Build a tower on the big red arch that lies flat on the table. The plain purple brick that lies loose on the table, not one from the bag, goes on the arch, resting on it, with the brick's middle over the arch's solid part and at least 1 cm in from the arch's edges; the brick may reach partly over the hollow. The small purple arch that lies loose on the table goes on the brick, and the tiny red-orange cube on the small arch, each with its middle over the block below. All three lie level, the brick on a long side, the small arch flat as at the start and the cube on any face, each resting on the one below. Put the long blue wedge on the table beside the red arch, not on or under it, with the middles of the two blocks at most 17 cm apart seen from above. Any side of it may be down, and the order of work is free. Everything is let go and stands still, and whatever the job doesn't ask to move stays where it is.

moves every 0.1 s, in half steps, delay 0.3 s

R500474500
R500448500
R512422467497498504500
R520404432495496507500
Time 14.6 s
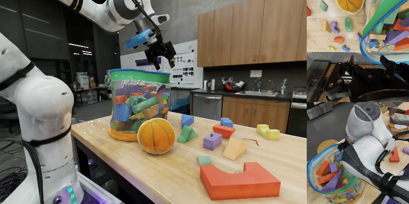C511 R516498420538590524436507576088e403439324

R535434388492494511500
R546472357491492512500
R546516341489490513474
R543542336485490515474
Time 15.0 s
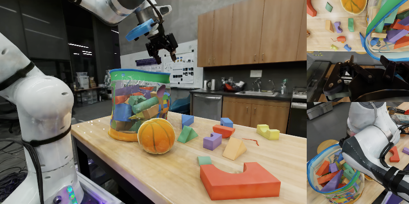C511 R518491415536591522435508576088e403439323

R541556339483490516474
R541564344483490514488
R543574347481490515500
R545584351479488516500
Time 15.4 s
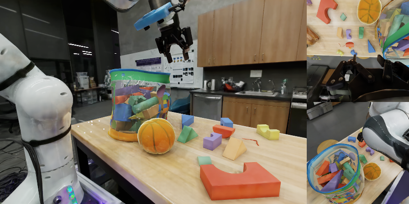C511 R527493393527594518431506572067e404440321

R548590354476488520500
R551592354476488520500
R555590352475488520500
R558586351474488519500
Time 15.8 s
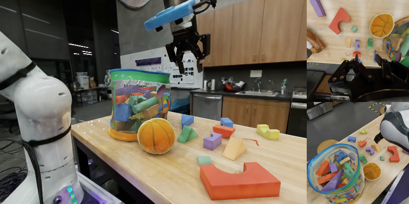C511 R532504370519597513427505568062e407439320

R562584349474490519500
R564584349474490519500
R568584348473488517500
R569586349473488517500
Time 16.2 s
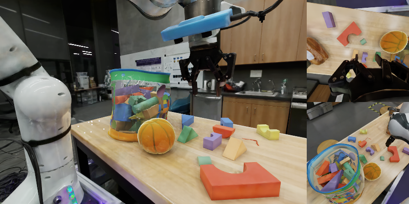C511 R538519349508600506422503563062e416436324

R570588356475488516500
R571592362477490517500
R570590369481492515500
R569590372480492513500
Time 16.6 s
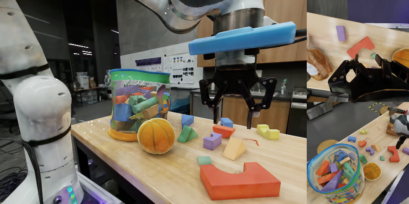C511 R544533326499600496419502558062e430434333

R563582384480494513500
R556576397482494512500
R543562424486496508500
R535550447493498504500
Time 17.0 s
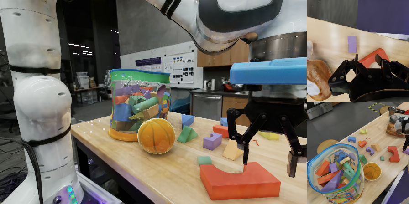C511 R551547308493599489416500554062e450436347

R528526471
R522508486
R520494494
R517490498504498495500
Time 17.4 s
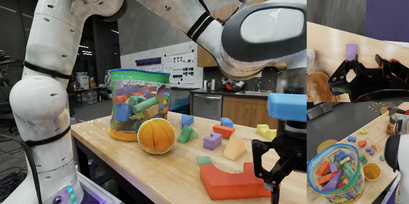C511 R555558297487597481415499553062e466443357

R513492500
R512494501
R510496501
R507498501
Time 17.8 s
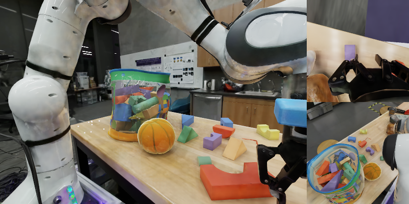C511 R556559296487597481415499553062e468444358

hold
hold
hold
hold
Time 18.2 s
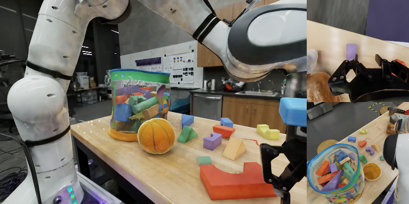C511 R558558296489598482415500552062e469444358

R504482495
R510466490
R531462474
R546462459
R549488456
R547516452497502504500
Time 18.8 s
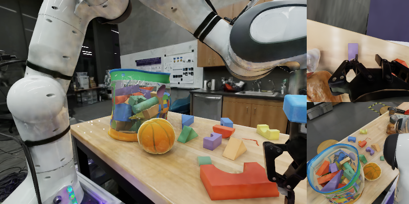C511 R559556295490598482415501552062e469445357

R533540464495502507500
R520550478493502508500
R512546489495502507500
R508536493496500505500
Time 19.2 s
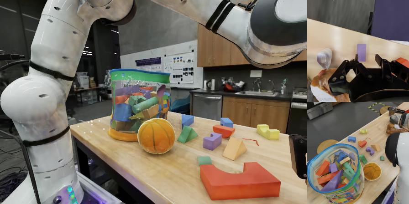C511 R566552290492599485415502552062e473447355

R506526494
R505522493
R504534491
R504548491
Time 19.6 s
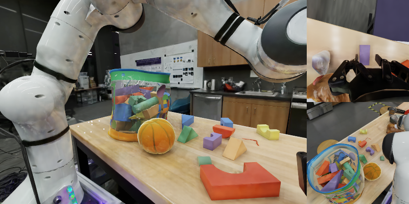C511 R567559289489598483415500553062e478451356

R501552490
R500550491
R498536492
R498524492
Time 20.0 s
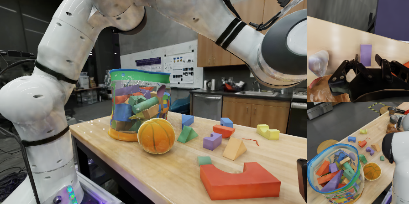C511 R568563289489598484415500553062e480453356

R499514494498500501460
R497508495498500501460
R499506494497500499460
R500506496497500499460
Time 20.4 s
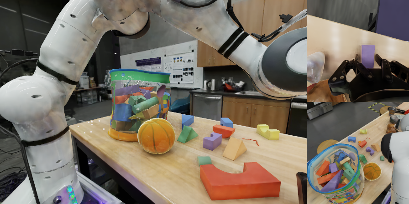C511 R568568288489598483415499553062e482455356

R498480496497500499466
R498452496497500499468
R483412516498488501468
R464374535498476501468
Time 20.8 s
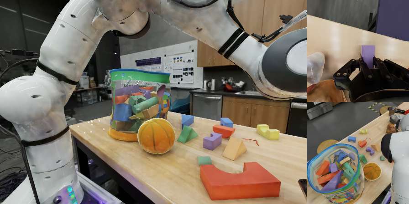C511 R568568288489598483415499553031e482455356

R428372577499462503490
R394386616501454502490
R364430648506446503490
R347468667510444501490
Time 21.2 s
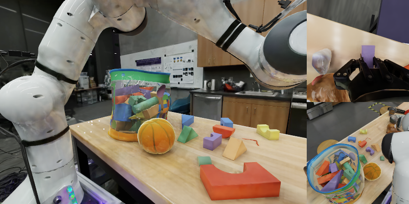C511 R569559288491597480412501547031e477451356

R350502665512446501490
R360520657512448496490
R383536633511458494490
R405546610508466493490
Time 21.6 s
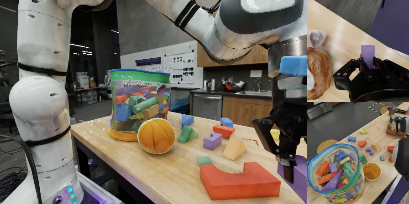C511 R556546305493597475403499523031e455438351

R435550574504478495490
R458552545500486496490
R476536522498492496490
R486520512
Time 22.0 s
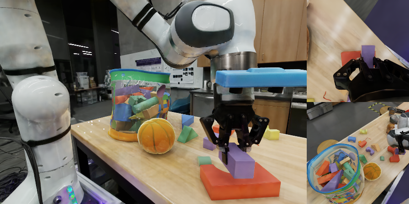C511 R541550324498598479400498502031e436433339

R490510507
R493506504
R493506504
R493506504
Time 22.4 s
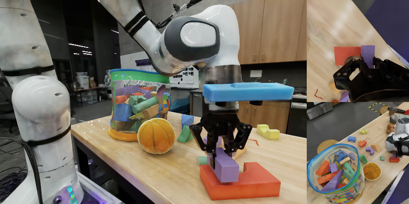C511 R538555327499598481400499498031e434433338

R492506507
R492504507
R495500503
R496496500
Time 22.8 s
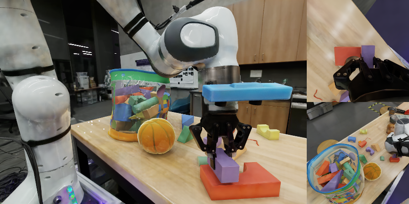C511 R538556327500598479400499497031e434433338

R497494499
R497494499
R496496502
hold
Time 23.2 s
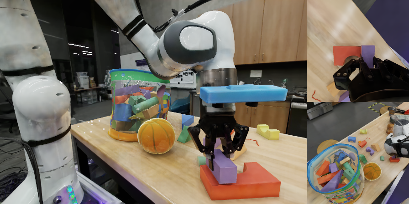C511 R537556328500598478400499497031e434433337

hold
hold
hold
hold
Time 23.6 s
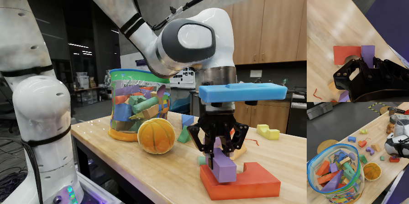C511 R537556328501598479400500497031e433433336

hold
R499508498497500504490
R496514497494500506490
R495518496494500506490
R496518493492500507490
R500518491492500507490
R501516490492500507490
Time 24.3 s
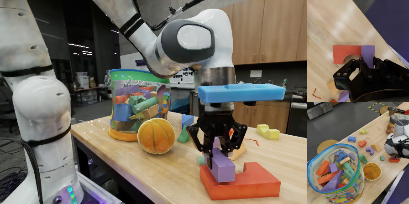C511 R536556328501598480400500496031e433433336

R503516489494502506490
R505514488494502506490
R505516488494502506528
R505516488494502506528
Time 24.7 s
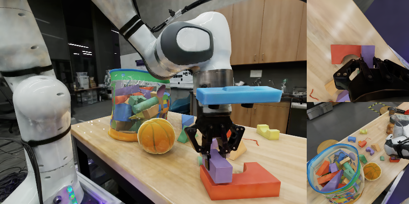C511 R535557329500598479400499496031e433433336

R505516488494502506528
R506514490493502504523
R506488490493502504511
R506460490493502504500
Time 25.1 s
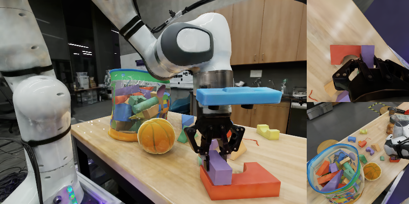C511 R535557329499598479400498496042e433433336

R504420512495508503500
R505386538496514502500
R497390590499526498500
R489412631501536497500
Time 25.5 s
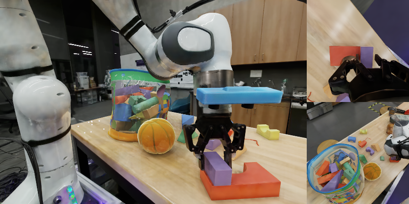C511 R534556328498597477400497497059e433433336

R491446664504548498500
R497472679504554500500
R532486674504560503500
R565492663502562504500
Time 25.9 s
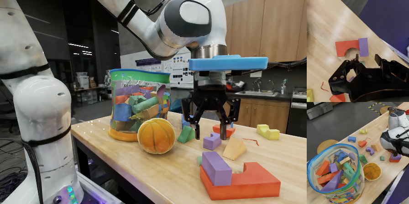C511 R534542339497597476401499510059e428433334

R609504643498564505500
R641518631497564506500
R641560610495558507500
R631598595493550508500
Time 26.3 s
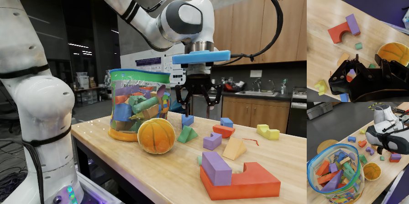C511 R535536364494598482408501539059e432433340

R595624571493540508500
R569632552497532506500
R546614534500522504500
R530592522504514503500
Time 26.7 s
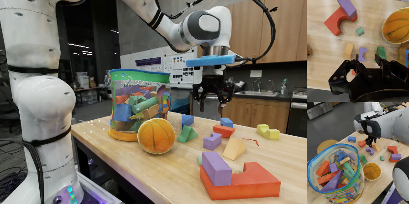C511 R551540379489598485423501564059e448435358

R523558517505508502500
R519536519505506502500
R516526521506504503500
R516526521506504503500
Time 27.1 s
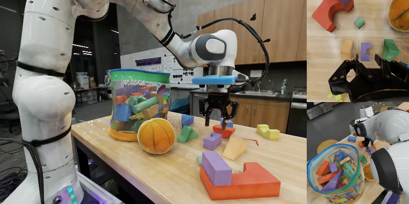C511 R556554382486597482430503571059e458441369

R513526520506504503500
R513528520506504503500
R513526516
R514522509
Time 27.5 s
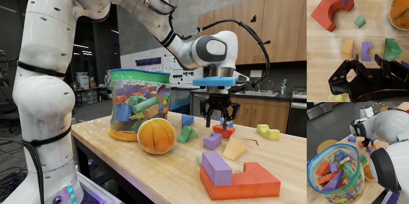C511 R557555382486598483430503572059e459441369

R512516505
R508508502
hold
R497494499
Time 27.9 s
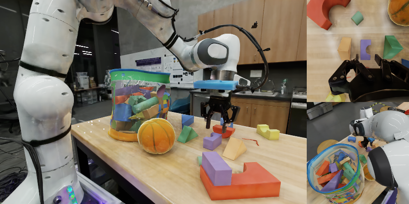C511 R558558384484598485432500574059e461443370

R496492500
R495492498
R495494498
R493494499
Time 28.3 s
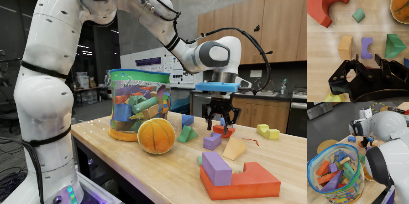C511 R559559384484598485431500573059e463444372

R493494499
R493494499
R493494499
R492496498
R492500498
R492502498
R492504498
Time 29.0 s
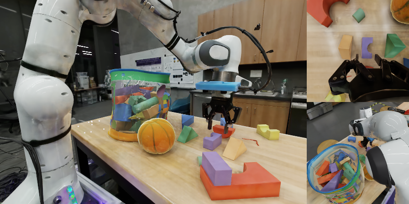C511 R560558384485598485431500573059e463444371

R495502498
hold
hold
hold
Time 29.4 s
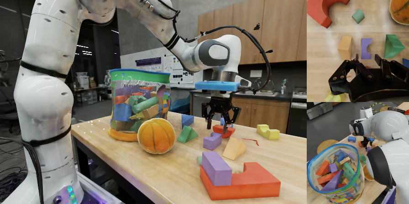C511 R559558384484598486432500573059e462443371

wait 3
R501512502
R502524504
R502542504
R502558504
R505560504
R507556505
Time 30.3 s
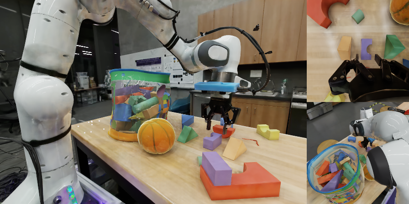C511 R558559384485598486432500573059e462443371

R511544503
R514534504
R514526504500500500460
R514520504500500500460
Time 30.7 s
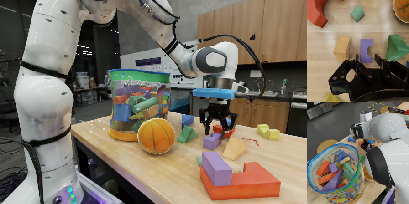C511 R557565384485598485431500573059e463444372

R512518505501500502460
R511518503501500502460
R511492503501500502468
R510464501499500503469
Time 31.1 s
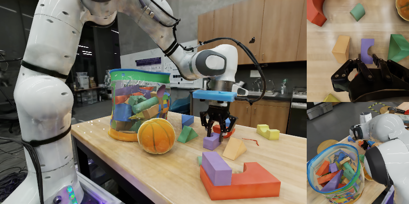C511 R557566384485598485431501572038e463444372

R507414496498488501469
R502366487499474503490
R484332458498458501490
R468316428498446501490
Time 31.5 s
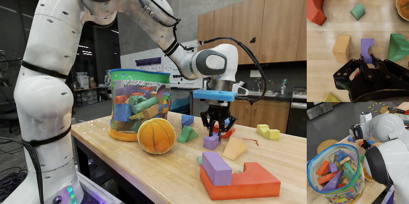C511 R558565384486598486430500572031e463444372

R444344387497440499490
R425380356498436501490
R409438335498434501490
R398482328498432501490
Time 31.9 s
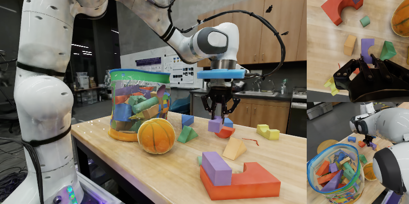C511 R558545381489598483417500555031e456439365

R400514336498436501490
R407532348499440498490
R421544379501452497490
R437550404500462496490
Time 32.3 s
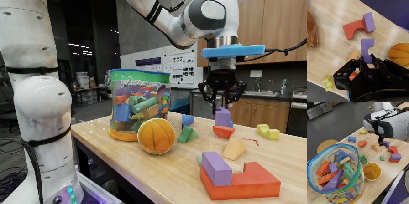C511 R549535357494598480403499525031e441433349

R458546439500474496490
R473542462498484496490
R487524480498490496490
R496508484495494496490
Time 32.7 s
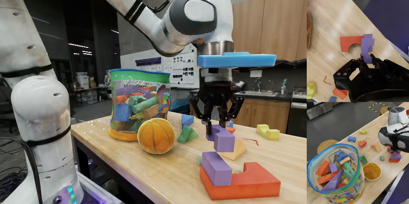C511 R538542339498598480400498501031e430432338

R500496484495496496490
R502492483494498497490
R502490483494498497490
R502490483494498497490
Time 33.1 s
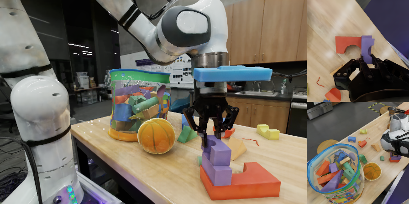C511 R536547337499598481400499497031e429433336

R501492486
R500492491
R499494494
R497494499
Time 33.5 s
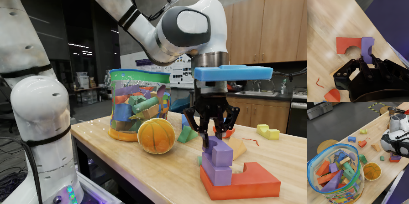C511 R536547336500598479400499495031e429433336

R496498502
R496500502
R494502501
R496502500
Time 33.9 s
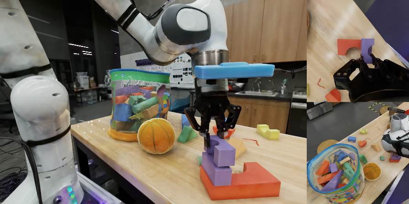C511 R537546335501598478400500495031e428433336

hold
hold
hold
hold
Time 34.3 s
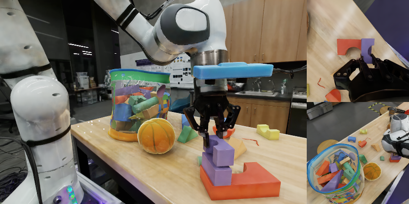C511 R536546335501598479400500496031e427433335

R498500496501502502490
R493500492
R493502492
R492504493
R494506497
R495506498
R496504497
R499504498499500503490
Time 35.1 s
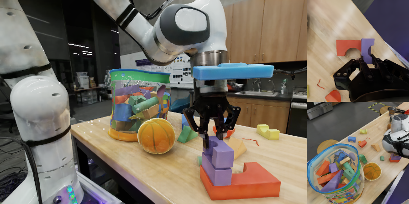C511 R535547334501598479400500496031e427433335

R499504498499500503529
R499506498499500503529
R499506498499500503529
R501504497499500503524
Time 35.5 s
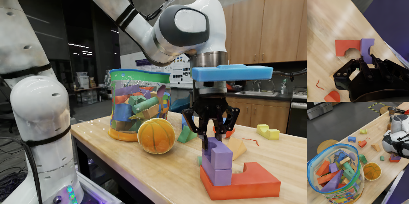C511 R535547334500598479400500496031e427433335

R501476497499500503512
R502448499
R514418526498502501500
R530396559498504501500
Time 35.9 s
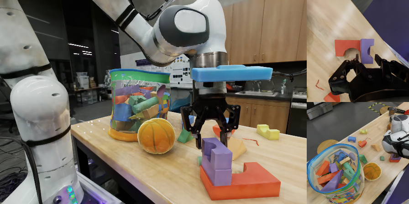C511 R535547334500598479400499497059e427433335

R548420610495508503500
R561454651494512506500
R569498679491516509516
R578530683486520512516
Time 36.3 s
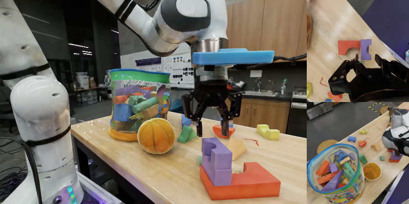C511 R536538336500597477400499498060e426433335

R581550684483522514516
R579558685482524517500
R566558689482524517500
R552556694481524515500
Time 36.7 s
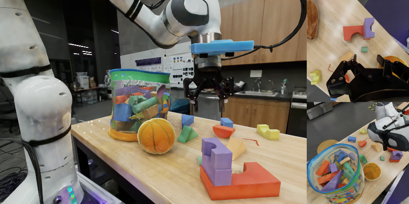C511 R542533359499597475400500505073e433433343

R532552699483524514500
R515552701484524513500
R497552701487524514500
R485554699487522514500
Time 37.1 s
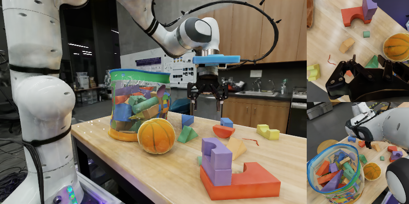C511 R548539384491594467402496517076e449436362

R479558693489520513500
R475564686491518512500
R477572664492514511500
R480576645494512510500
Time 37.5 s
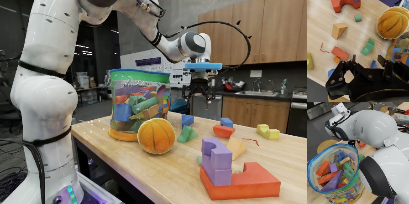C511 R546543411483591462405495529076e459445379

R486578610497508511500
R492576582499506510500
R494560556500504509500
R492546541503504510500
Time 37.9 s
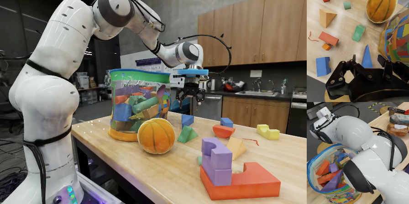C511 R542549431479589459407495536076e464454391

R489534535505502509500
R488528533505502509500
R488528532505502509500
R487528530505502509500
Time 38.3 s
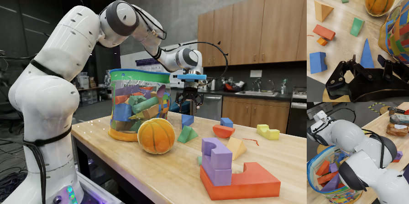C511 R543554435478588457407495537076e466459395

R491528525504502507500
R496524518
R501516511
R503506505
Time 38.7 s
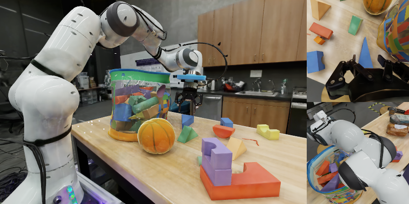C511 R542554438476588459408493538076e467460396

hold
R501494497
R498492496
R498494496
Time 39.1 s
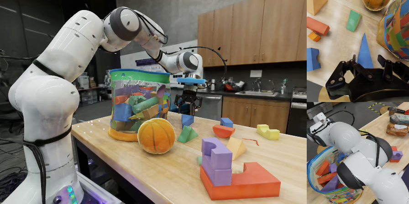C511 R541558440475588459408491539076e468463398

R495496496
R495496496
R495496498
R495496498
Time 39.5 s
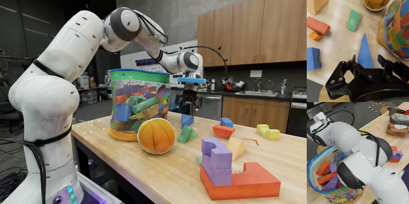C511 R542558440475588459408491539076e468463398

R495496498
R495496498
R495498496
R495500496
R495502496
R495504496
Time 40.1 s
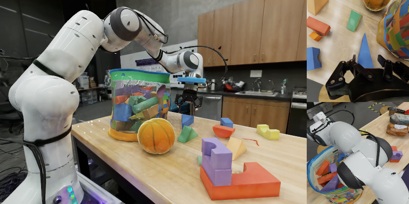C511 R542557440475588460408491538076e468463398

R498502496
R500502500
hold
R504502503
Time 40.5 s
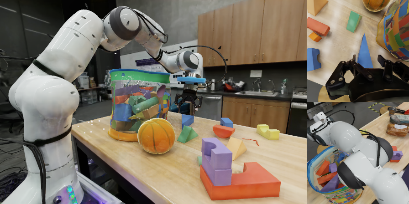C511 R541557439474588460408491538076e468462397

R504502503
R502514499
R500526496
R500542496
R501554497
R502552499
R504546500
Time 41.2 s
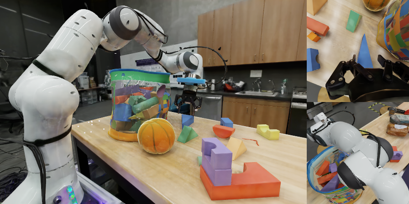C511 R541559439474588460408491538076e468462397

R508534502
R509526504
R511520508497502499460
R513518507497502499460
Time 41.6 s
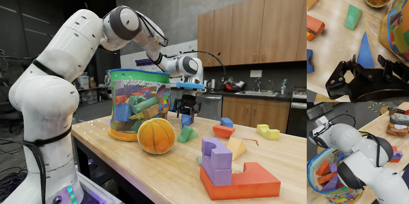C511 R540564438474588460408490538076e468462397

R513518507497502499460
R513518507497502499460
R513490507497502499460
R513464507497502499460
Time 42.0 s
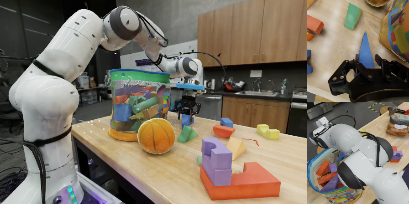C511 R539565438474588460408490538054e468462397

R518422488497500499460
R524382469497500499460
R537368425
R548364388
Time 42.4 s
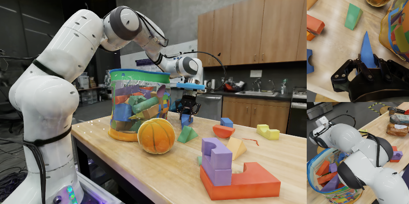C511 R540563438474588460408490538045e468462397

R557384353496496497490
R559408336496494500490
R555436327496494500490
R549452326494494501490
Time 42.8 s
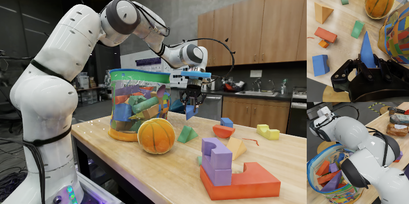C511 R546548430474589462409490539045e468458392

R549466326493492499490
R551472329495492498490
R554478330495492498490
R554480330496492497490
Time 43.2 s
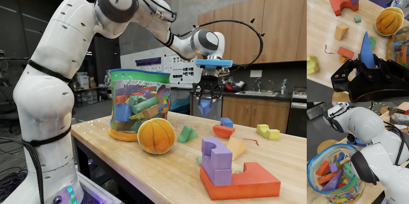C511 R557538406473588462408489539045e469453383

R557486331496492497490
R557490331496492497490
R556500334495492498490
R558508334494490497490
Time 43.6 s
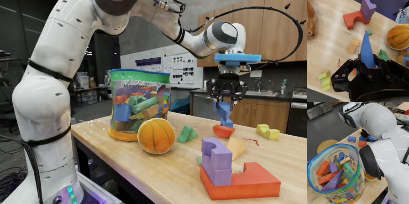C511 R566537381474588461408489538045e472451376

R560530338492490498490
R560548342491492500490
R551578363489492501490
R545600385489492501490
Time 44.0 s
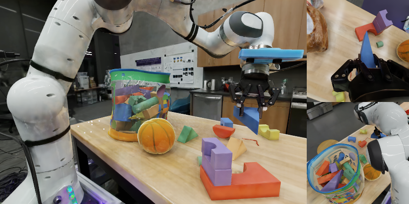C511 R575538357475589463407489536045e475452370

R532604428489492501490
R518602461491492500490
R508578489494492501490
R501556502496494500490
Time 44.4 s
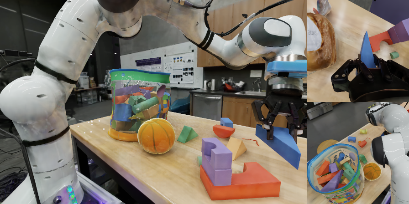C511 R581550337476589462407490536045e481456366

R502524504
R503504501
R503494501
R502492499
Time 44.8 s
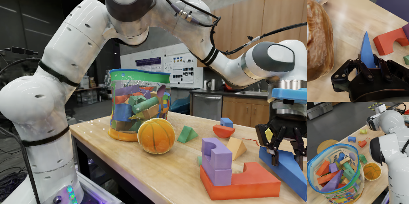C511 R582564334476588460406489534045e486461367

R502492499
R502492499
R499492498
R499492498
R498492496
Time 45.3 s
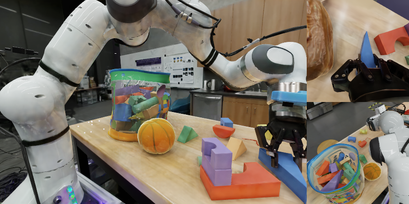C511 R582564335476588460406490533045e486462367

R498492496
R497492495
R497494495
R495496496
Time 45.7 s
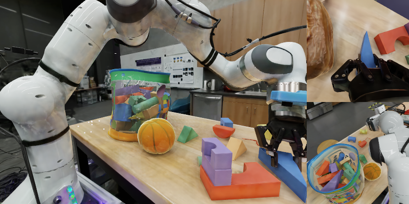C511 R583564335477588459406490533045e486462367

R496500497
R496500500
R496502500
hold
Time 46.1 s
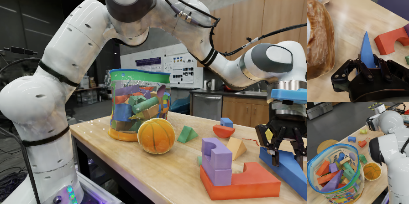C511 R583563334477588458406491533045e486461367

hold
hold
hold
hold
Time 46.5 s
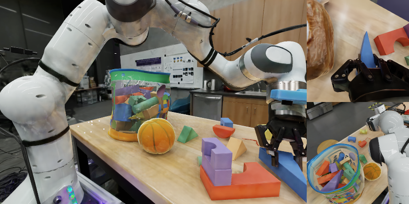C511 R582563334477588458406491533045e486461367

R499500498
R495502496
R495506496
R495508496499500503490
R498508496
R499508498
R502508499
R502508499
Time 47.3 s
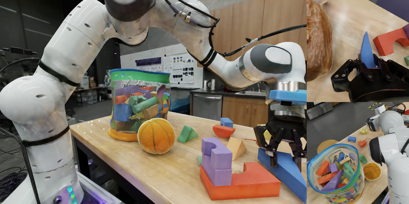C511 R581564334476588458406490533045e486461367

R502508499498500501529
R504508498498500501529
R504508500500500500529
R504508500500500500524
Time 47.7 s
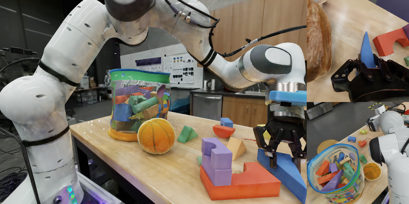C511 R581564334476588458406490533045e486461367

R504484500500500500512
R504460500
R506420515
R503384530
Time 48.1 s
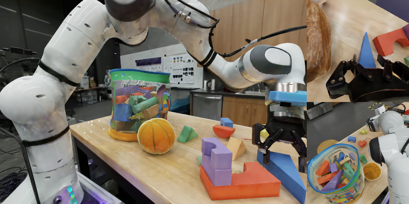C511 R580564334476587458406490533074e485461367

R501386577502504499500
R497404617504506498500
R495442650510518490471
R495472668519530485471
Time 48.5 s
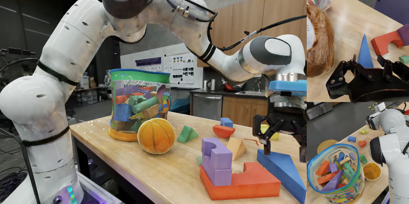C511 R581556336476588458406491533074e483459367

R495496676529544478471
R495504673536552474486
R498508669538556470500
R498512669541558467500
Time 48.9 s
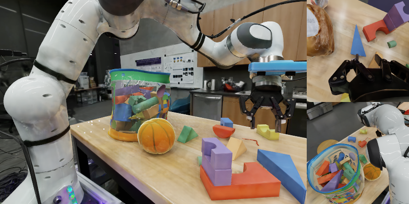C511 R581546357480590463409497541052e479455370

R491520660538554470500
R484526652535548472500
R481534626530538479500
R483540603525530484500
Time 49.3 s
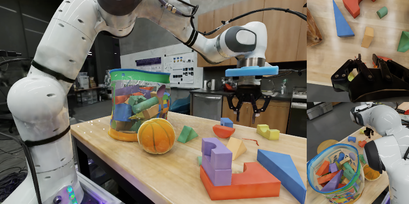C511 R583548382488598482424503564045e476453373

R486540567520520491500
R491538541516514496500
R494522522513508500500
R499508514512506501500
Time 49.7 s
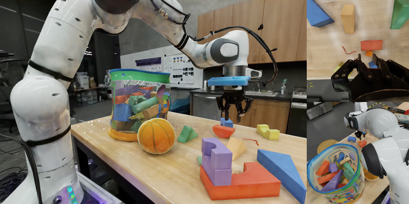C511 R581554400499600494437504577045e472451375

R501500515510504501500
R503496514510504501500
R503496514509504500500
R503496514509504500500
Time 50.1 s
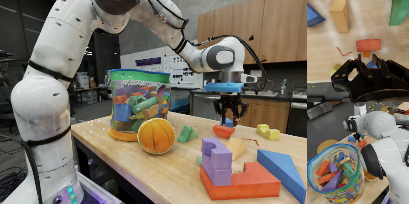C511 R580559402500600496439503579045e471451376

R504496512507502501500
R501498506
R502498504
R503498501
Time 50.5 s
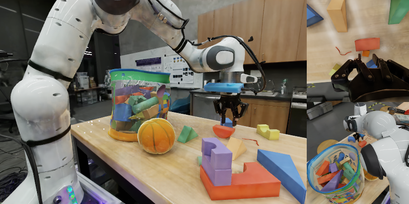C511 R580558403500600498441502580045e471451376

R503496501
R503496501
R503496501
hold
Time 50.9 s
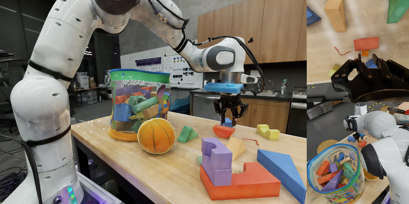C511 R580559404499600499441500581045e472451375

hold
hold
hold
hold
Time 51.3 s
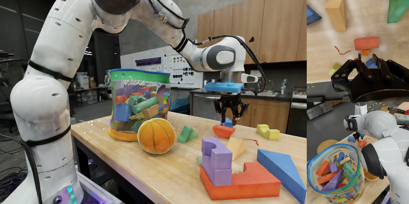C511 R580558404500600500441500581045e472451375

R500512500
R503524501
R503538501
R504554498
R504562498
R505564497
R505556497
R505546497
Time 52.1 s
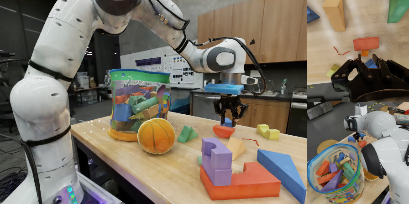C511 R580560404499600500440499580045e472452375

R505534497
R504526498
R504520498499500498460
R504518498499500498460
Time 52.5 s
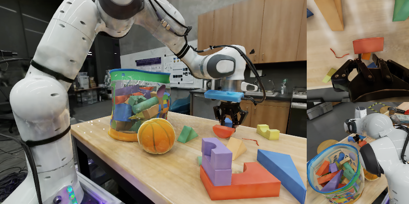C511 R580566404498600500440499580045e474454377

R504518498499500498460
R504518498499500498469
R504518498499500498480
R502516499499500498480
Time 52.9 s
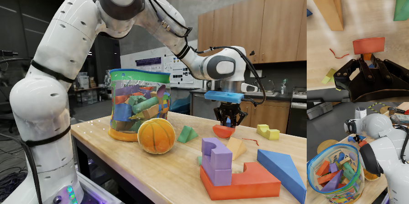C511 R580567404498600500440499580025e475454377

R508490502499500498480
R515464508
R514420506
R514376504500502500490
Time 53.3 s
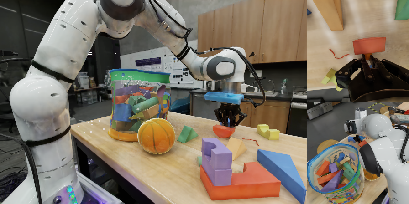C511 R581568404499600500440499580020e475454377

R494340480498508501490
R474316455496516502490
R446322418495522503490
R423340391495524503490
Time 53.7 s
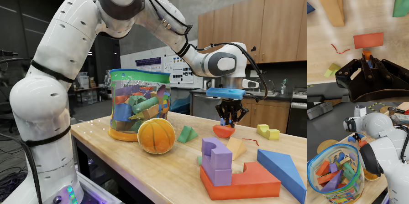C511 R583561406501600501440499580020e474453376

R402376369495528503490
R385408355493530504490
R373436348494530506490
R367454347496530505490
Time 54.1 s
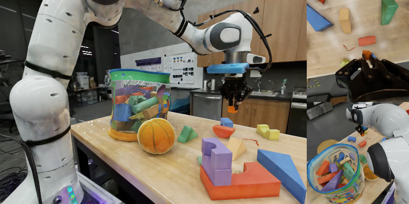C511 R581538397501600503447498585020e466445369

R366466348496530505490
R367474349496530502490
R368482353497530499490
R372490355497528499490
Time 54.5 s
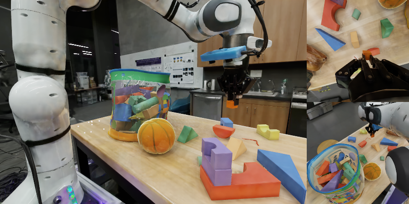C511 R568530376500600501460499592020e452437358

R381502364498526496490
R388510372498524496490
R406524396498520496490
R421534417496516497490
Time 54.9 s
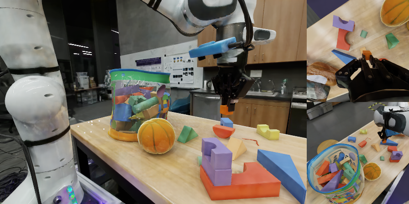C511 R553530354498600501473499596019e438433346

R445536448496510497490
R462534468496506497490
R475518484495504498490
R482504487495504498490
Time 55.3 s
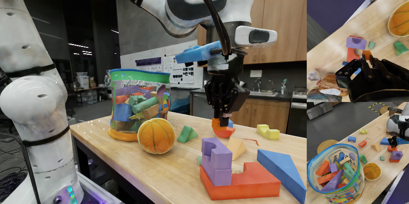C511 R541535339499600502482498598019e428432340

R486492487495504498490
R488488486495504498490
R488486486495504498490
R488486486495504498490
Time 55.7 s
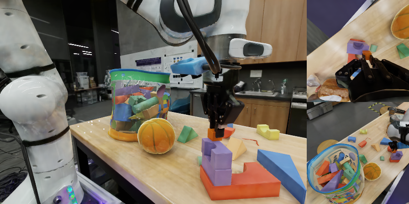C511 R539540337499600502483497598019e427432339

R487486489
R488488495
R488492499
R490496503
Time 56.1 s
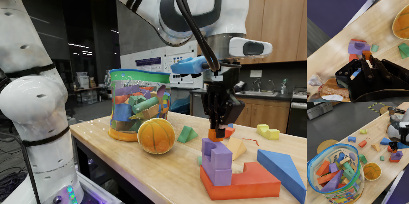C511 R539539336499600500484500599019e426432339

R493500504
R497502504
hold
hold
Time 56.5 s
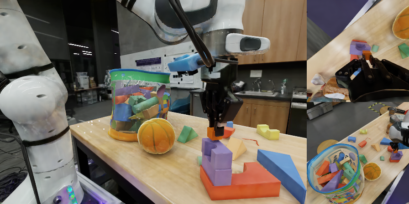C511 R537538335501600500485500599019e424432337

hold
R504500498
R505500497
R505500497
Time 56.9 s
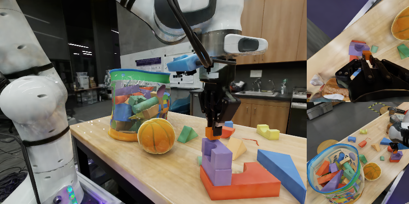C511 R537538336500600501484499599019e423432337

R505500497
R505500497
R509500495
R515500494496500502490
R513504495
R511508494
R509512495
R509512495496500505490
R509512495
R509510495
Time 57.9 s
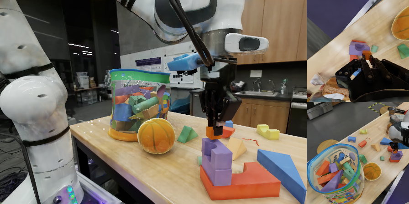C511 R537538336500600500484500599019e424432337

R509510495496500502529
R509510495496500502529
R509508495496500502529
R510508497498500501522
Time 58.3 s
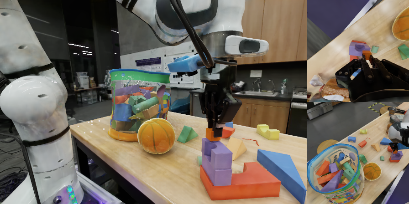C511 R537539336499600500484500599019e424432337

R510486497498500501510
R510464497
R511428499
R510398501
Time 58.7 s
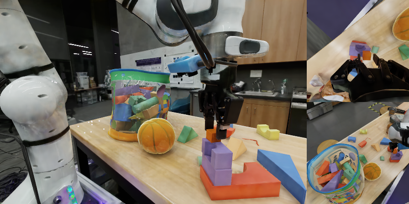C511 R537539335499600499484501599048e425432338

R513380511500500500540
R514372522499500498540
R517388532501500497539
R520408537501498497528
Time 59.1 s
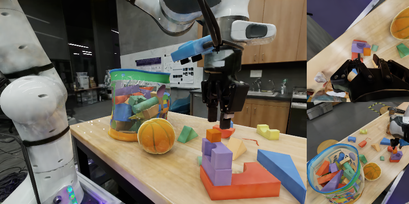C511 R538530334497600498484501599048e424432337

R520436537502498499516
R519456535
R513478529
R510490522
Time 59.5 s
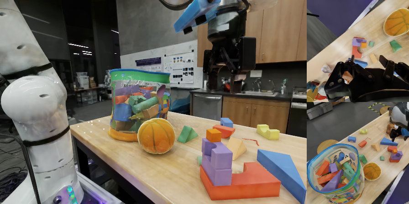C511 R541514337498600497484502599086e423432337

R508500519
R507502517
R507502517
R507502517
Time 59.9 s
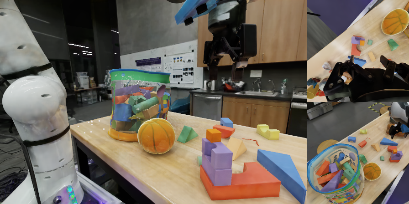C511 R542510339499600497484503599088e423432337

R509502516
R508502511
R506502503
R504502498
R502500495
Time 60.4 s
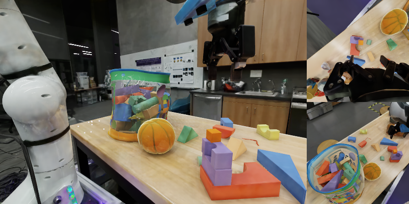C511 R542510341499600498484502599088e423432338

R500498496
hold
hold
hold
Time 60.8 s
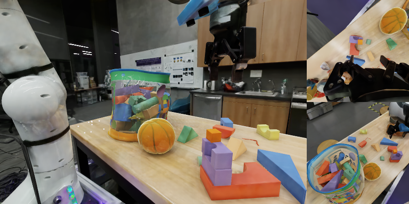C511 R543510341498600498485501599088e425432339

hold
hold
hold
hold
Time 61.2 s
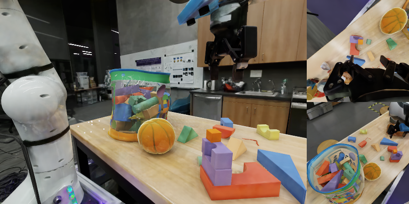C511 R543510341498600498484501599088e425432339

hold
hold
hold
hold
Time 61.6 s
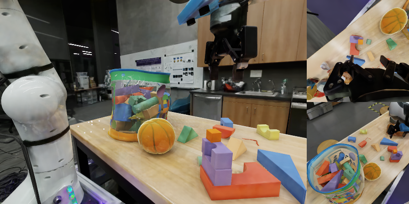C511 R543510341498600498484501599088e425432339

hold
hold
hold
hold
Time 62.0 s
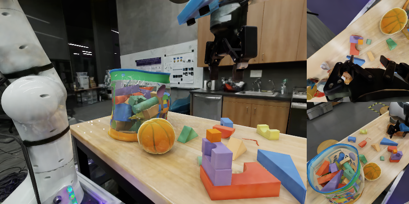C511 R543510341498600498484501599088e425432339

hold
hold
hold
hold
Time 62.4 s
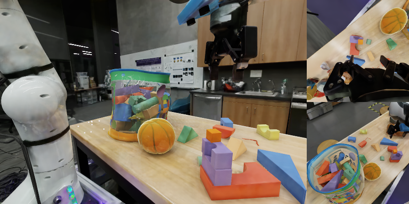C511 R543510341498600498484501599088e425432339

done
